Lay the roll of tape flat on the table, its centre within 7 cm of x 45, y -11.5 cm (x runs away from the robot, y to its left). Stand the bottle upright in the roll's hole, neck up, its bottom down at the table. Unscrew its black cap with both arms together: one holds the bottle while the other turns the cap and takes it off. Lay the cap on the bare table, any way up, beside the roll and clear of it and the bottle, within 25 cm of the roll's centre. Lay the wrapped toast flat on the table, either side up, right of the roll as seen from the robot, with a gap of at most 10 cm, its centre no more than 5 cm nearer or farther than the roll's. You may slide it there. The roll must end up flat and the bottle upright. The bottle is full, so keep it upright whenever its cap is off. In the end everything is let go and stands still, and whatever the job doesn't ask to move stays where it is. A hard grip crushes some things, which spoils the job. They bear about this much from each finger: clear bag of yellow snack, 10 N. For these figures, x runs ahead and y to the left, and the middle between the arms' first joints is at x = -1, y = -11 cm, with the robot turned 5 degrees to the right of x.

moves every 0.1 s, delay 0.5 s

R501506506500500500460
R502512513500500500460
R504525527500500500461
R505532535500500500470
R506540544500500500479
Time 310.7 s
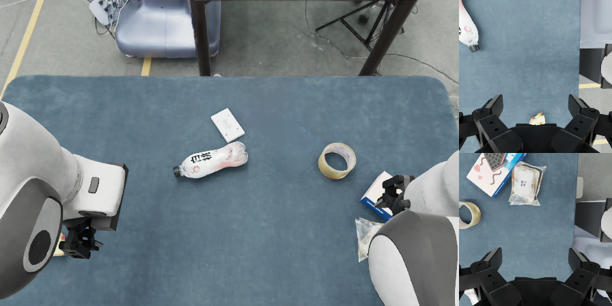C567 R565646267500600500494500400085e556561151 L440648275501600497492498400085e432561159

R507543547500500500488
R507544549
R507543549
R507542549
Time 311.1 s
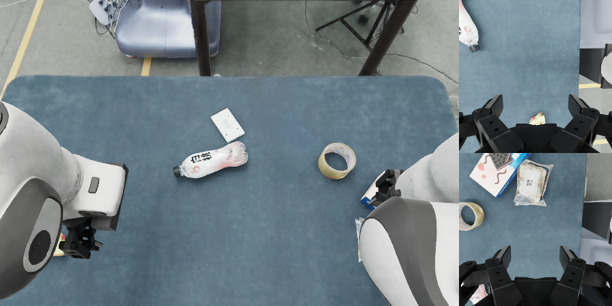C567 R566655276500600500494500400054e557557163 L440648275501600497492498400085e432561159

R507543549
R507539544
R505535540
R504523528
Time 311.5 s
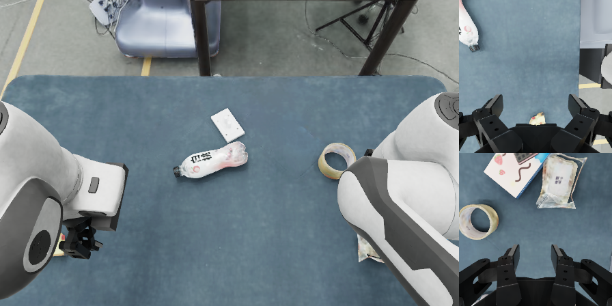C567 R568674296500600500494500400042e560554193 L440648275501600497492498400085e432561159

R503516519
R502506508
R501501503
hold
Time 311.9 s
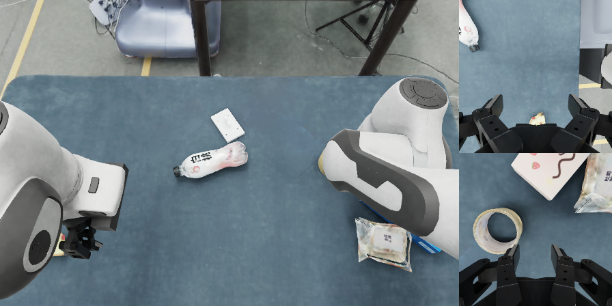C567 R571691314500600500494500400042e562559217 L440648275501600497492498400085e432561159

hold
R501508499
R501517499
R501530499
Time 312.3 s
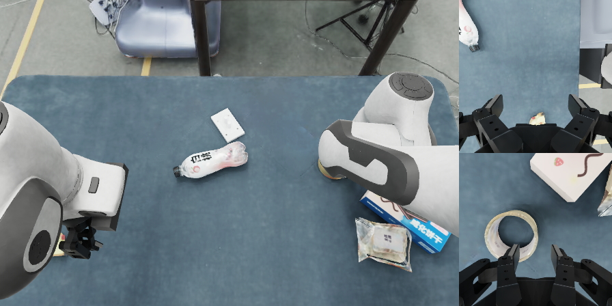C567 R572696319500600500494500400042e563563225 L440648275501600497492498400085e432561159

R501536500
R501530501
R501521502
R500509502501500500460
R500504501501500500460
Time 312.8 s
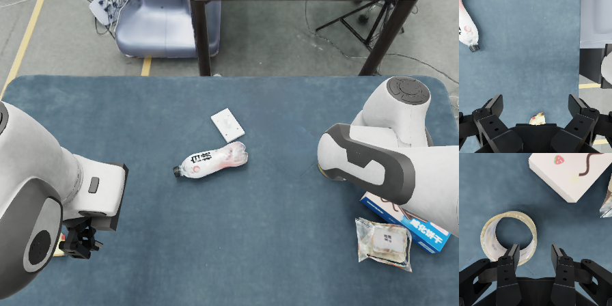C567 R572702318500600499494499400042e563565228 L440648275501600497492498400085e432561159

R500501500500500500462
R500501500500500500471
R500501500500500500480
R500501500500500500489
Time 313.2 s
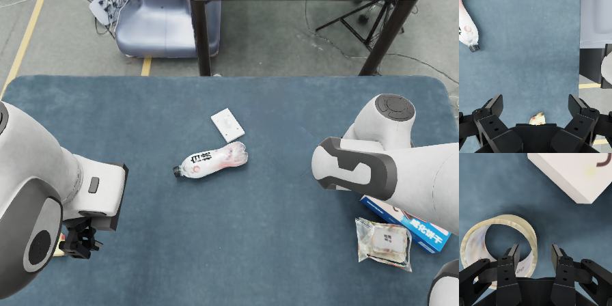C567 R572711319500600500494500400038e564569234 L440648275501600497492498400085e432561159

R500501500500500500493
R500501500500500500493
R500492500500500500493 L503504504500499499500
R499484500 L507508509500498498500
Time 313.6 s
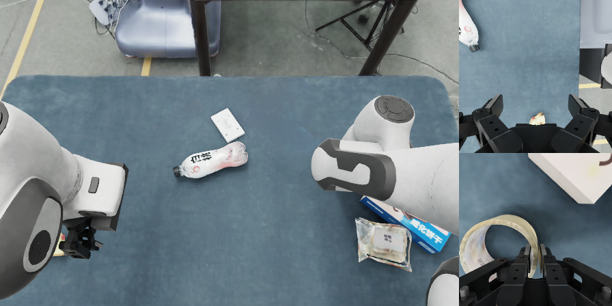C567 R572712319500600500494500400008e564569235 L440648275501600497492498400085e432561159

R489474495 L512515517501497496500
R479472490 L515518521501496494500
R461479481 L519521525501495493500
R451487477 L521523528501495492500
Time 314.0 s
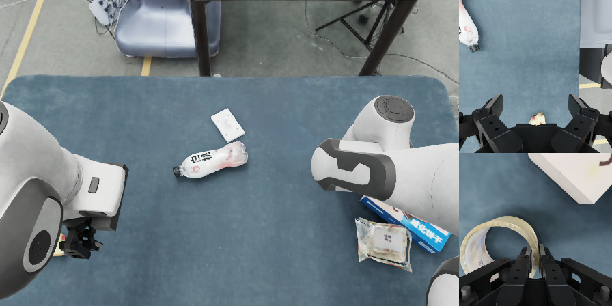C567 R572711319500600500494500400008e563568233 L440648275501600498493498400085e432560161

R444494473 L524527532501495492500
R443497475 L524529533501494491500
R444499475 L524529535502493491500
R444499475 L525528534502494490500
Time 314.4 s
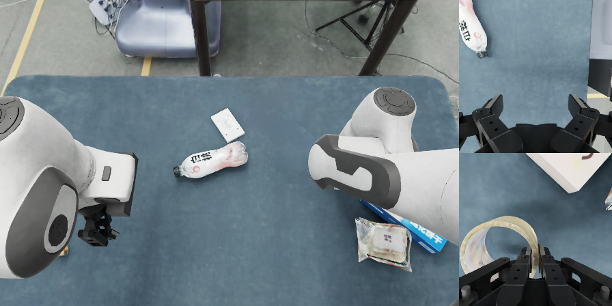C567 R564701316500600500494500400008e561564226 L446656283509600499499499400085e432557171

R444498474 L525528534502494490500
R444497475 L525528535501494491500
R445500476 L525528535502494491500
R446502477 L525528534502494491500
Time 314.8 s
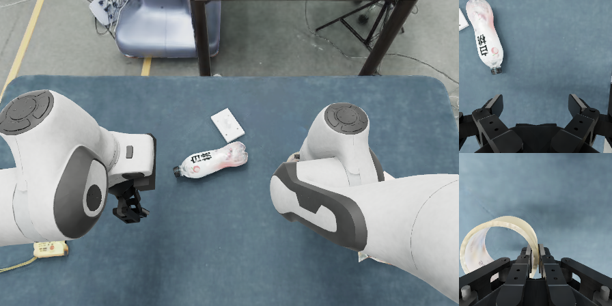C567 R539700305500600500494500400008e555560219 L456668297521598502508501400085e433553189

R454510480 L523527532502494491500
R460516483 L522526531501495492500
R476522492 L520521528502495492500
R487522497 L516519524502496493500
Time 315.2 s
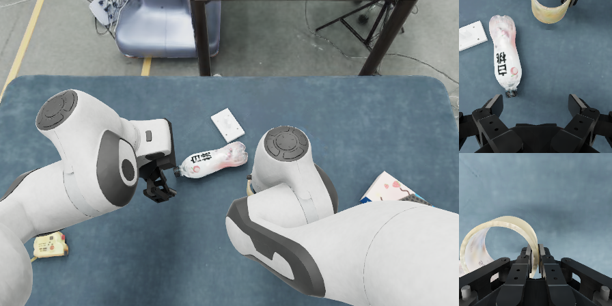C567 R514700294500600500494500400008e549559216 L467680311534594507518501402085e437555210

R498517501 L511513517501497495500
R500512501 L509510513500498497500
R499504501500500500535 L505504507
R499499501500500500535 L501502502
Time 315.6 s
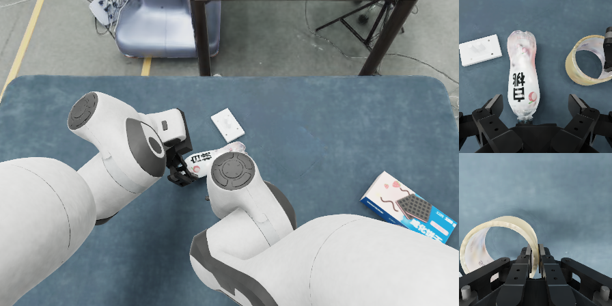C567 R497706286500600500494500400008e544561219 L476691323544589512526500403085e442560226

R500499501500500500532
R500499500500500500523
R500499500500500500515
R500499500500500500506
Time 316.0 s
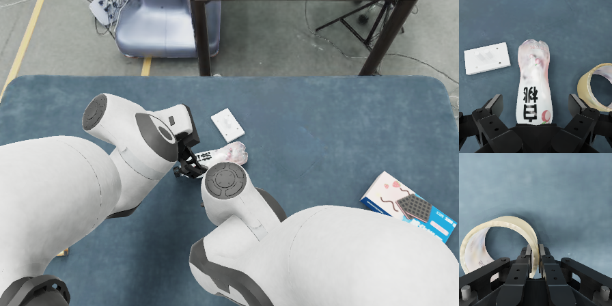C567 R496712286500600500494500400010e542564223 L480695328548587514529499404085e444564233

hold
hold
hold
hold
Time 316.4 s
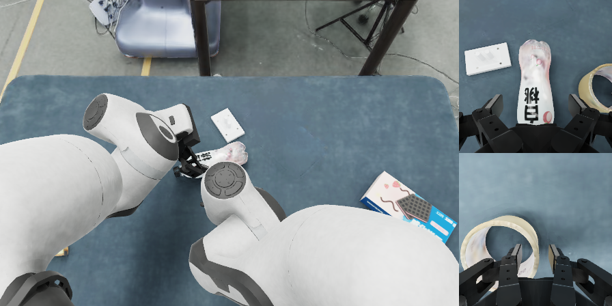C567 R496712286500600500494500400042e542564223 L480695328548587514529499404085e444564234

R500491500
R500483500
R502471499500499500500 L504506501
R504467498500498500500 L508513503
R517470495500490500518 L514526506
R528475492500483500518 L518534509
R546486488500476500515 L518531508
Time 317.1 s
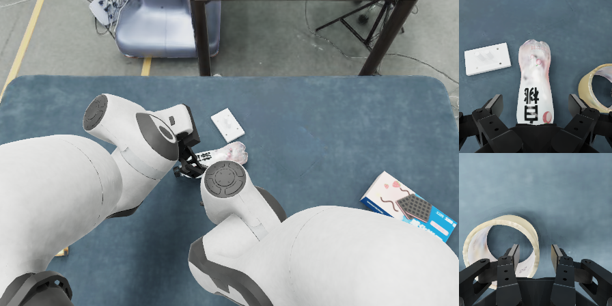C567 R496708287500600500494500400042e543562220 L480695328548587514529499404085e445565235

R554491486500469500506 L514524507
R560498485500467500500 L509515506
R559500486500466501500 L507514504
R558502486500466501500 L505509503501499500460
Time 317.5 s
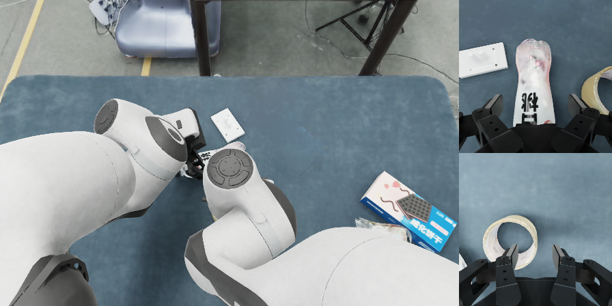C567 R502695285500600500509500400054e548557208 L485704329548587513529499404085e447568239

R559502486500466501500 L502504502501499500460
R560502486501466500500 L500500501500500500460
R559502486501466500500 L500501501500500500460
R559502486501466500500 L500501501500500500460
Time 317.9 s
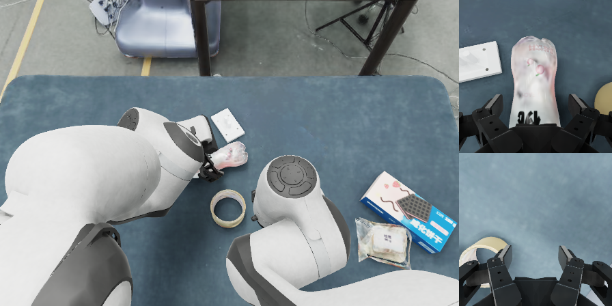C567 R526693279501600500556499417060e554554196 L489712331548587514529499404085e449574246

R560502487500466500500 L500501500500500500460
R560502486500466500500 L501501500500500500460
R559502486500466500500 L501502500500500500460
R559502486501466501500 L501502500500500500460
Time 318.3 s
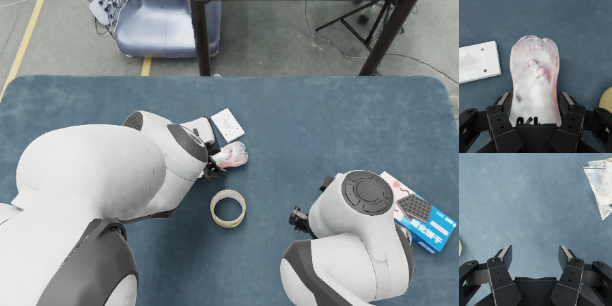C567 R551694272500600500590500457060e560553187 L490713331548586515530500405055e450575247

R560502486500466501500
R560502486500466500500
R560502486500467499500
R553503488500471500500
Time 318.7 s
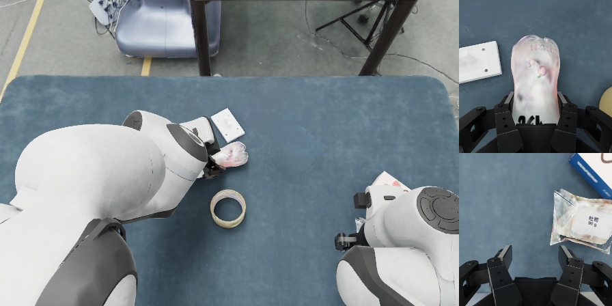C567 R576695266500600499600500509060e566553182 L490713331548586515530500405050e450575247

R547503490500474500500
R532502495500481500500
R522502496500488500500
R508501499500494500500
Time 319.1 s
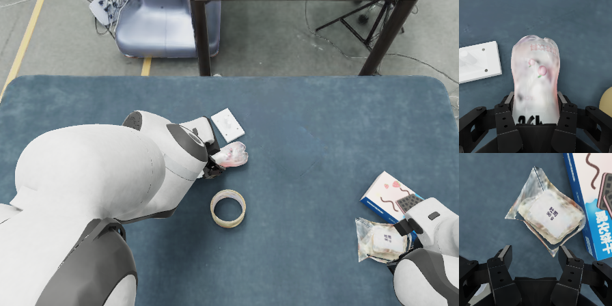C567 R602695259500600500582500558060e571554180 L490713331548586515530500405050e450575247

R503501500
hold
hold
hold
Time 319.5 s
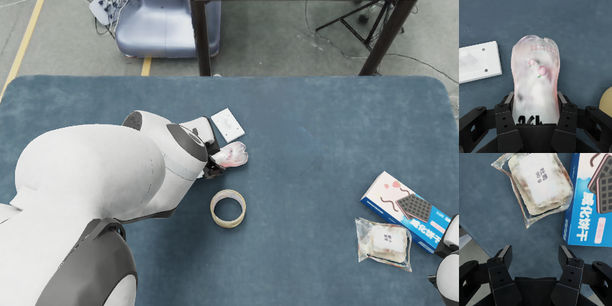C567 R616696255500600500561501579060e574554182 L490713331548586515530500405050e450575247

hold
hold
hold
hold
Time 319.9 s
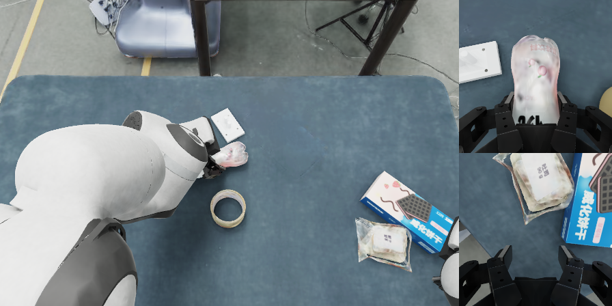C567 R617696255500600499560501580060e574554183 L490713331548586515530500405050e450574247

hold
R500507499500502500500 L501493500498499500490
R499513498500503500500 L501485500497498500490
R498524496501504500500 L500465500495496499490
R497528496501505500500 L500451500493493499490
R498530496500504500500 L500448496487488498490
R498527499500503500500 L501454492483483498490
R498522502 L502467490481483498490
R497518503 L502475490481482497490
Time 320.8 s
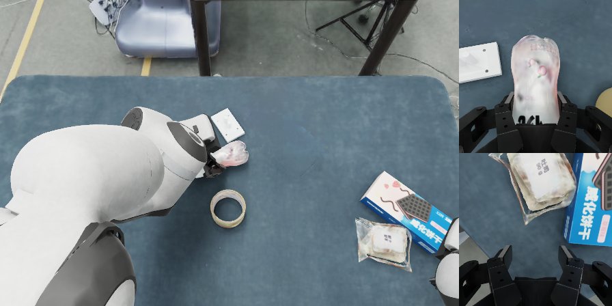C567 R617701255500600500564500577060e574555191 L490707331548587513534496406050e449572243

R493512507 L503484490481482497490
R491507510 L503487490482482497490
R487503512 L504489489482482497490
R485501513 L503490489482482497490
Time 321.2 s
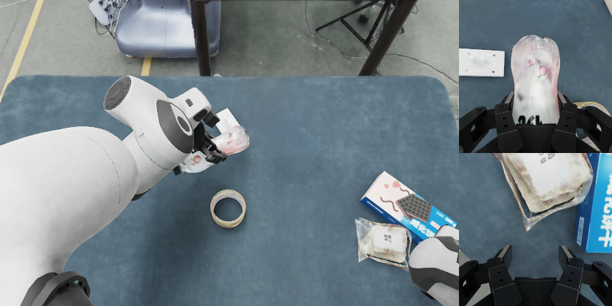C567 R616713253501600499567500574060e571557208 L491688328549587505554474420050e447565234

R485500514 L503493489482482497490
R484500514 L504494489482482497490
R484501515500498500500 L504495489482482496490
R484501517500496500500 L503495488482482496490
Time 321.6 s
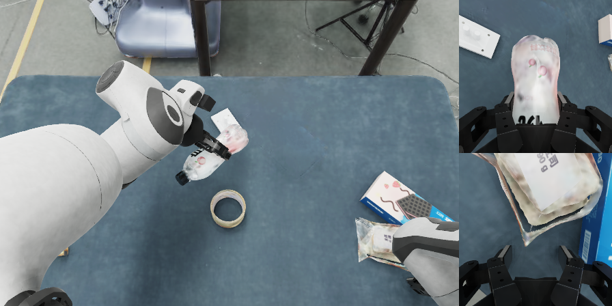C567 R612716257500600500567500574060e568559217 L492684323554584495571452449050e445563231

R482500520500493500500 L503495489482482496490
R479500521500490501500 L504495489482482497490
R475500522499487501500 L504495488482482497490
R474500524499486500500 L503495488482482496490
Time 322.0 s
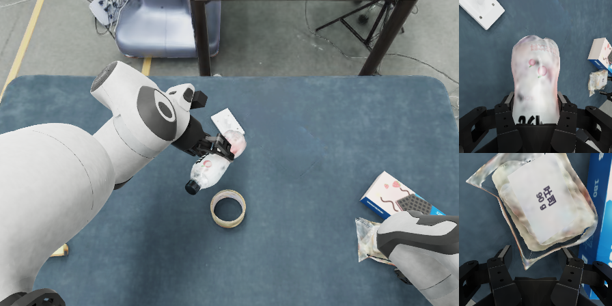C567 R606716263500600500566500575060e565560218 L493682318560579487578439485050e445562230

R471500523500488500500 L503495488482482496490
R470501520500489501500 L504495489482482496490
R469501517500491501500 L505495489482482497490
R469500517499492500500 L504495488482481496490
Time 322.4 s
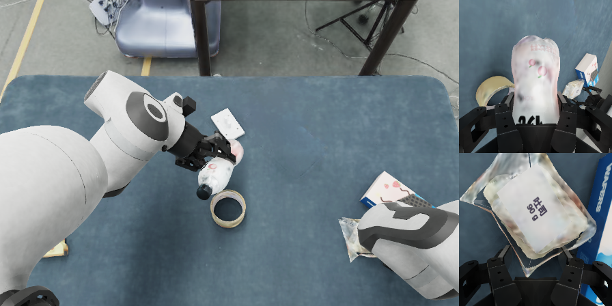C567 R597716272500600500554500584060e562560220 L495682313567573484574437525050e444562230

R466500515499493500500 L503495488482481496490
R466500514500495500500 L503495488482482496490
R467500513500497501500 L504495489482482496490
R466500512500498500500 L504494490482482496490
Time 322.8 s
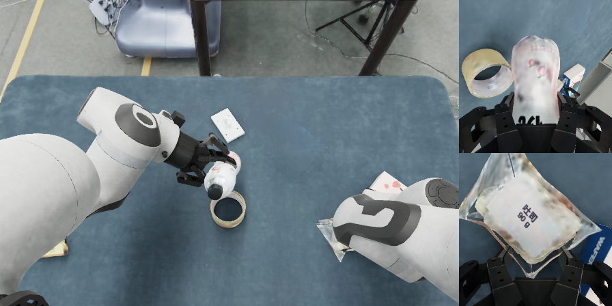C567 R585717281500600500538500592060e558561222 L496681308575565485559446560050e442561228

R466500511 L504495488482482496490
R466500510 L504495489482482497490
R469500509 L504496490484483497490
R471500509 L504496491486485497490
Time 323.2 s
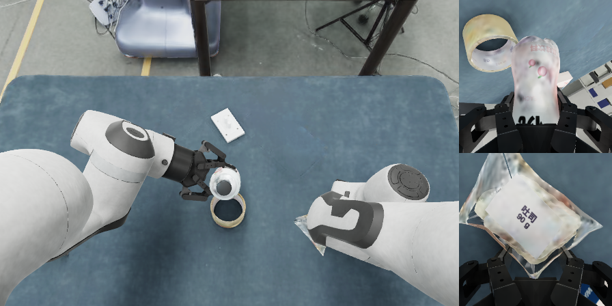C567 R570716287500600500530500595060e553562224 L497681303581557490535465587050e441560225

R477500506499502500500 L503496495490490498490
R482500505 L502496497494494499490
R492500503 L502496500497497499490
R498500501 L502497500
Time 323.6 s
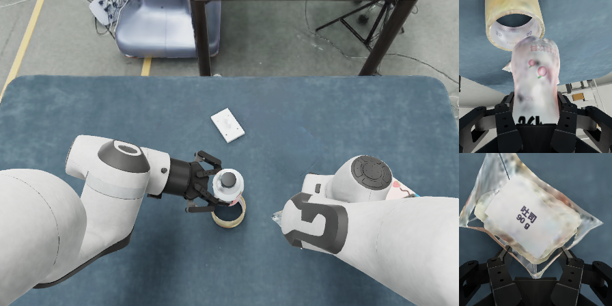C567 R556716291500600500530500596060e548563224 L498680298585552498509490599050e440558222

L501497501
L501496502
L501497501
L501497501
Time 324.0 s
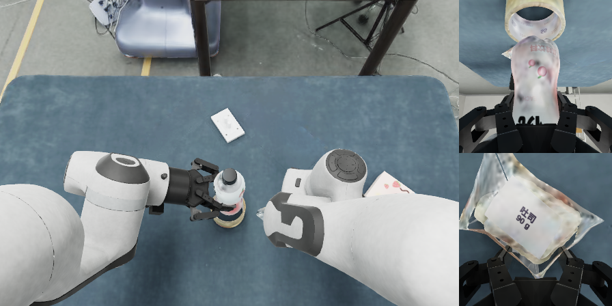C567 R548717294501600500531500595060e546564225 L499680296586551502498500600050e440557219

L501497501
L501498501
hold
hold
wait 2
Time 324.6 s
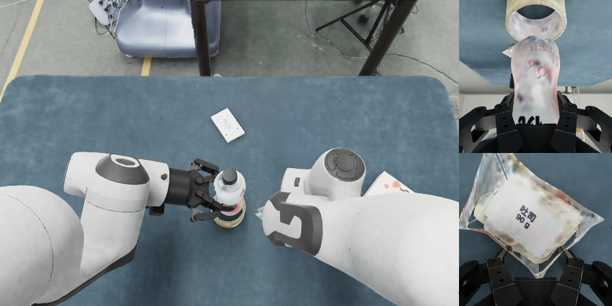C567 R549717293501600500531500595060e545564225 L499679296586550502498500600050e440557219

R505494498 L498507499
R510488497 L496514499
R509474497 L496520500
R503464498 L498520502
R498453498500511500500 L500519502
R500450498500522500500 L501520501
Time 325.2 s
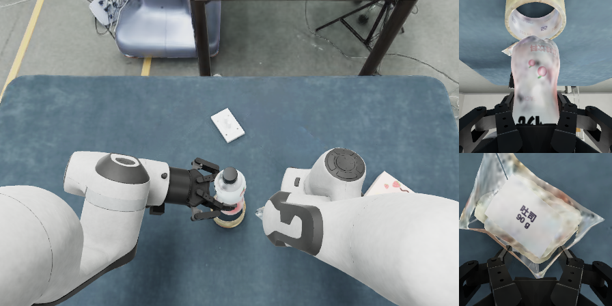C567 R549716293500600499531500595060e547563223 L499680296586550502498500600050e440557220

R502450498500529499500 L501522501
R500452498500534499500 L501524502
R497455499499536499500 L500519502
R494457500499536500500 L500512501
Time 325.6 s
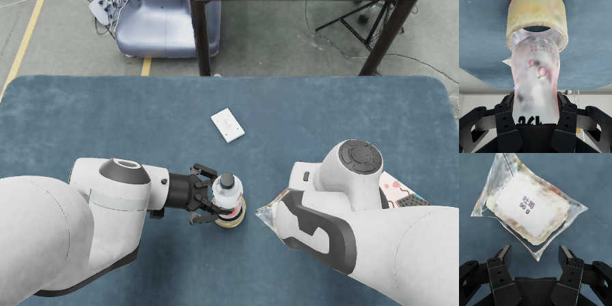C567 R551702293500600500538500592060e554558212 L498688296586550502498501600050e442560226

R488463501500536499488 L501506501
R484467501500536499488 L501507500
R476474500499536499491 L500506500
R473476501499536500500 L500503501
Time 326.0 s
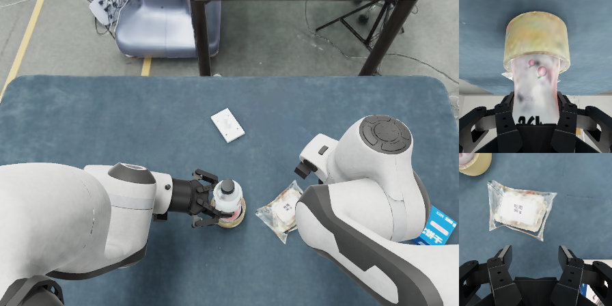C567 R551681292499600500578500563060e564554195 L498698296586550502498501600050e444563233

R464483502500536500500 L500502500
R460487502500536500500 L500502500
R453494503499536499500 L500502500
R449497505499536499500 L500502500
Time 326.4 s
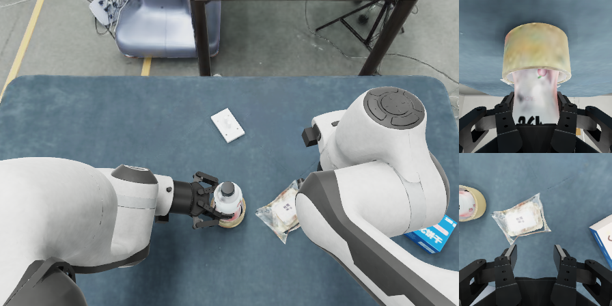C567 R544666293500600500599500511048e566553187 L498699296587550502498500600050e444565235

R446500505500536500500 L500502500
R446500503500536500500 L500502500
R452499504500532500500 L500502500
R457500504500528500500
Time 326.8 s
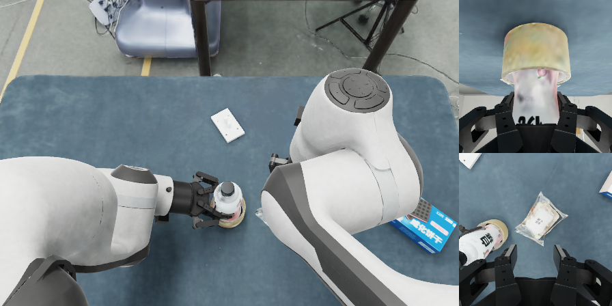C567 R528660294500600500590500456048e562553188 L498699296587550502498500600050e444565236

R471500503500520500500
R480500501500513500500
R491500501499506500500
R496501501
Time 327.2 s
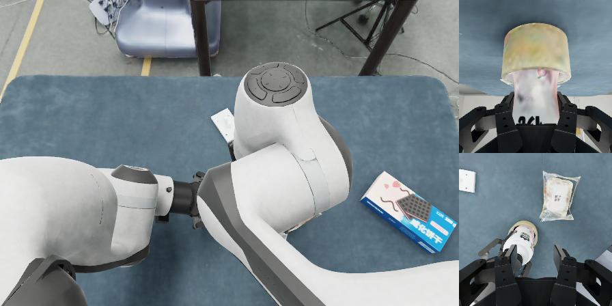C567 R505659296500600500555500417048e556553194 L498700296587550502498500600050e444565236

hold
hold
hold
hold
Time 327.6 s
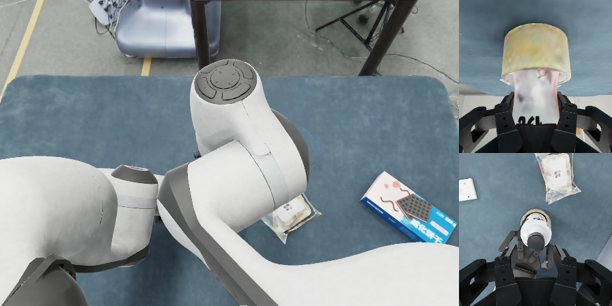C567 R496659296500600500536500407048e552554198 L498700296587550502498500600050e444565236

R500508500
R501514499
R501519499
R501518499
R500514500
R500512500
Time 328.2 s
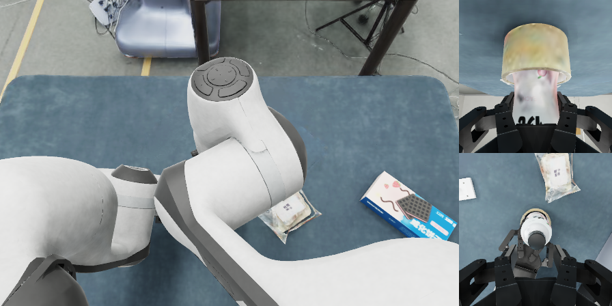C567 R496659297500600500536500407048e552554199 L498700296587550502498500600050e444565236

R500507500501500500460
R500504500501500500460
R500501500500500500460
R500501500500500500465
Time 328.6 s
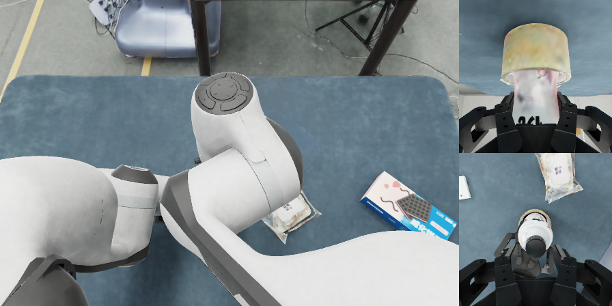C567 R497667296500600499536499407048e551555201 L498700296587550502498500600050e444565236

R500501500500500500473
R500501500500500500473
R500501500500500500473
hold
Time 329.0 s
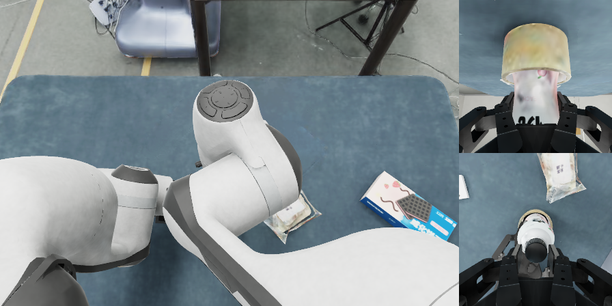C567 R497669296500600500536500407027e550555202 L498700296587550502498500600050e444565236

R500501500500489500490
R500500500500478500490
R500500500500465500490
R500500500500454500490
R500500501500451500490
R500499501500451500490
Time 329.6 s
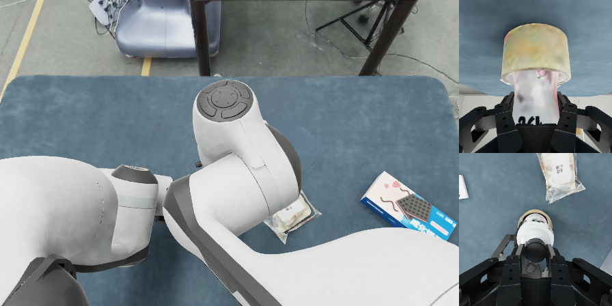C567 R497669296500600500543500410027e550555202 L498700296587550502498500600050e444565236

R500498501500451500490
R499497501500452501490
R499496501500452501490
R499496501500451501490
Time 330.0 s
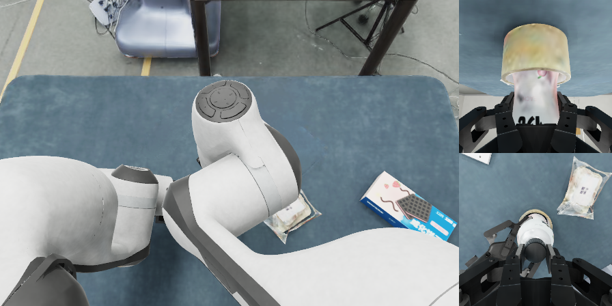C567 R497669296500600500584500446027e550555202 L498700296587550502498500600050e444565236

R499497501500451501490
R499498500500452500490
R499498500500452500490
R499498500500451501490
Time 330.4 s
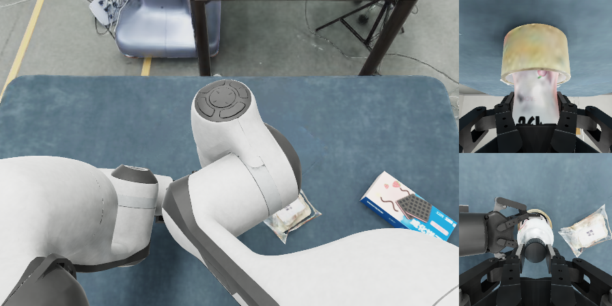C567 R497668296500600500596500529027e550555202 L498700296587550502497500600050e444565236

R499496500500462501490
R498494500500473501490
R498489499500487500490
R498485500
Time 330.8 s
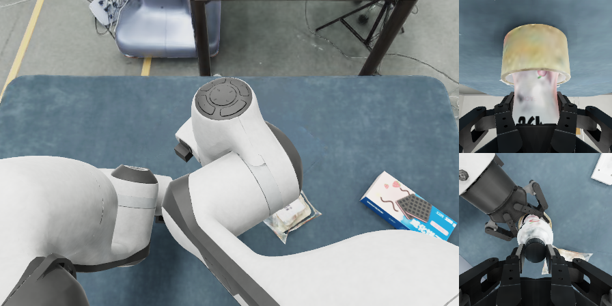C567 R497668296501600500549500587027e550555202 L498700296587550502497500600050e444565236

R498484499
R500488498
R501494498
R501498499
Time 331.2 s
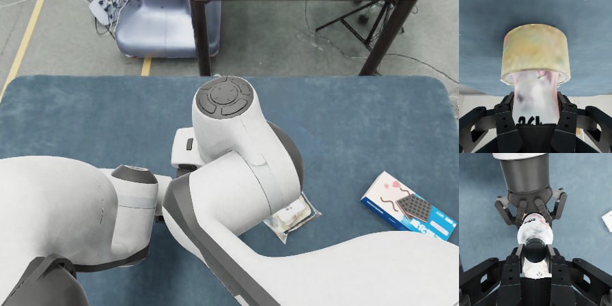C567 R497666296500600500509500600027e551555201 L498700296587550502497500600050e444565236

hold
hold
R503499508
R505499516
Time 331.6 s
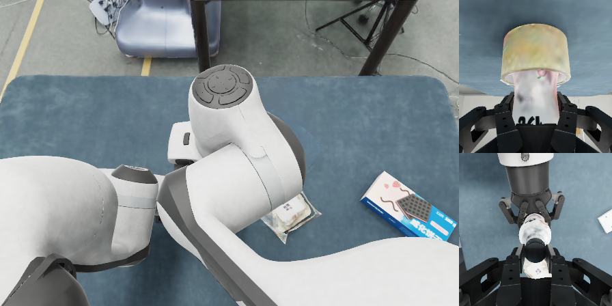C567 R497661296500600500509500600027e552554199 L498700296587550502498500600050e444565236

R510499532
R513500541
R515506548
R515513548
R510531538
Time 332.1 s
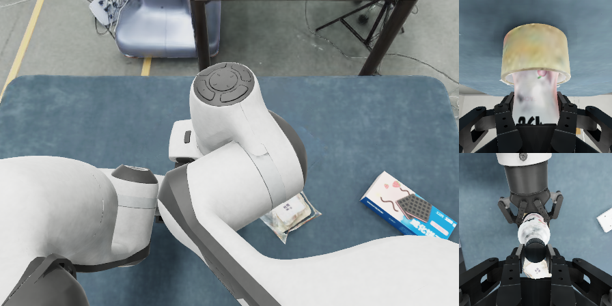C567 R498661299500600500509500600027e551555202 L498700296587550502498500600050e444565236

R508543531
R504556518
R502558512
R500559505
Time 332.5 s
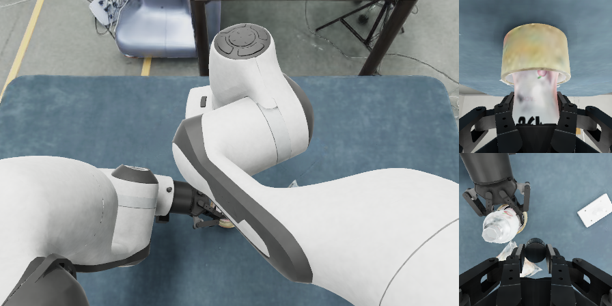C567 R505664318500600500509500600027e547559214 L498700296587550502498500600050e444565236

R499559502
R499551501
R499542501
R499526501
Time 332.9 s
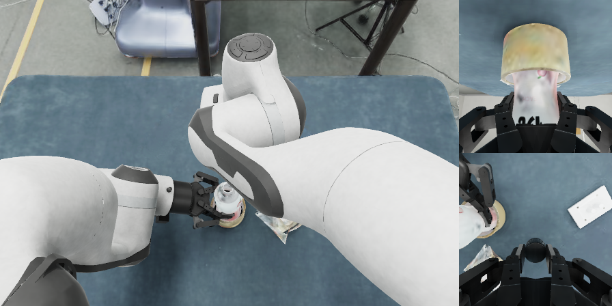C567 R508687327501600499509501600027e542567229 L498700296587550502498500600050e444565236

R499517502
R499511502
R499511501
R500506501
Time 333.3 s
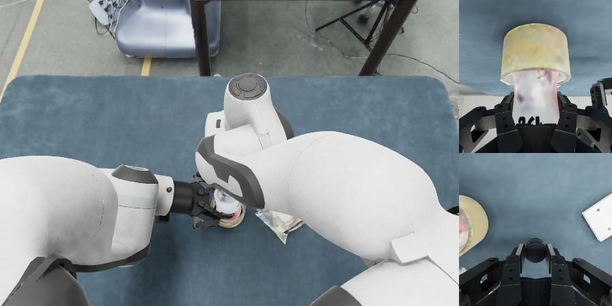C567 R507709327500600499509501600027e539575238 L498700296587550502498500600050e444565236

hold
hold
hold
hold
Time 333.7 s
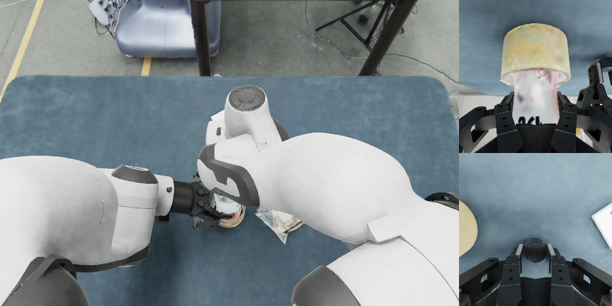C567 R507716327500600499509501600027e538579242 L498700296587550502498500600050e444565236

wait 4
R500500500500500500521 L499501500500500500536
R500500500500500500521 L499501500500500500536
R500499500500500500521 L498500500500500500536
R500499500500500500513 L499498500500500500528
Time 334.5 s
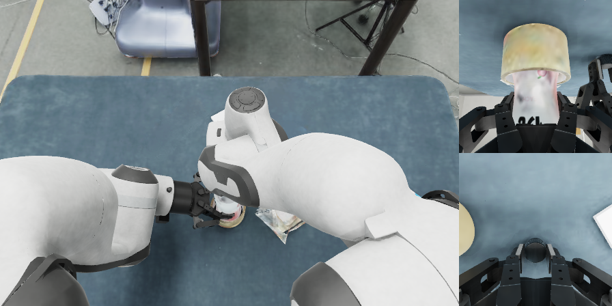C567 R507716327500600500509500600027e538579242 L498700296587550502498500600050e444565236

R500492499 L492493499500500500519
R500485499 L486490499500500500511
R501470500 L472482497
R502462501 L465476496
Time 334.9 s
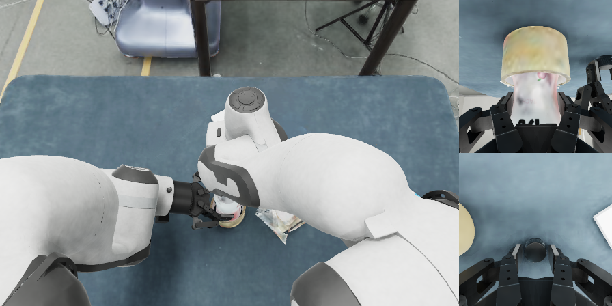C567 R507716327500600500509500600039e538579242 L498700296586550502498500600061e444565236

R503459505 L461474496
R504462509 L463475496
R504473510 L473482496
R503482506 L481486496
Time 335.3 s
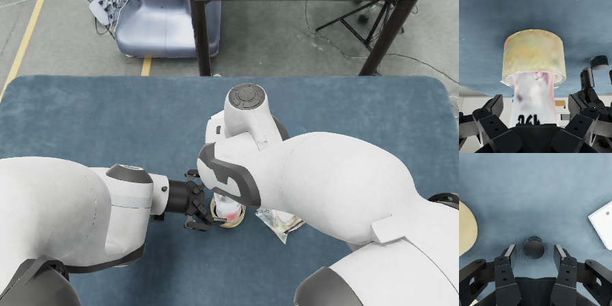C567 R507710328500600500509500600048e539576240 L492698296586551503497499600085e442564233

R501493501 L493493496
L499497497
L501499498
L500498498
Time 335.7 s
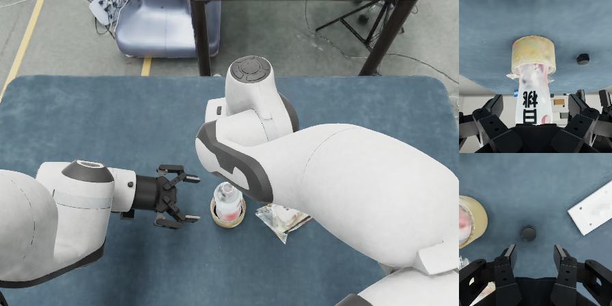C567 R509694332500600500509500600048e542572235 L477688296586551503497499600085e436560227

L500498499
L500498499
L500498499
hold
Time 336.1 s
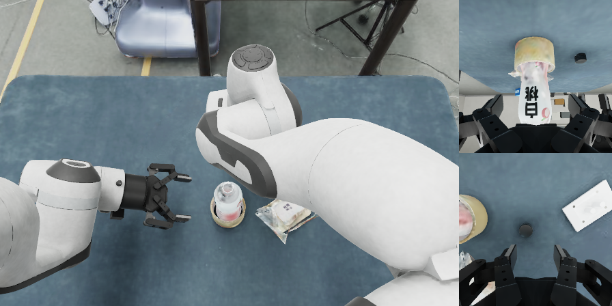C567 R509692332500600500509500600048e543571235 L475687296586551502498499600085e435559225

hold
hold
hold
hold
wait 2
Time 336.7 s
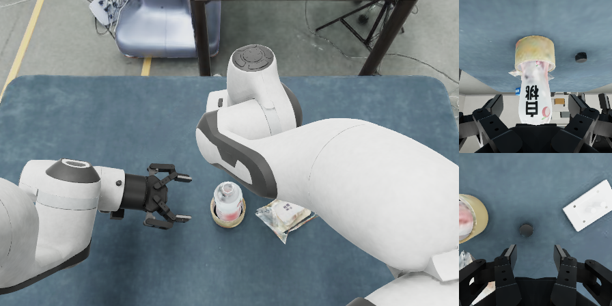C567 R509692332500600500509500600048e543571235 L475687296586550502498500600085e435559225

hold
hold
hold
hold
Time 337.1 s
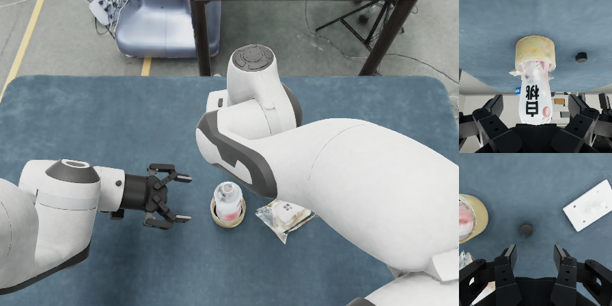C567 R509692332500600500509500600048e543571235 L475687295586550502498500600085e435559225

hold
hold
hold
hold
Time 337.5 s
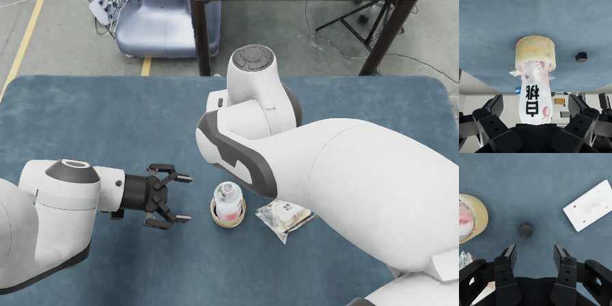C567 R509692332500600500509500600048e543571235 L475687295586550502498500600085e435559225

done
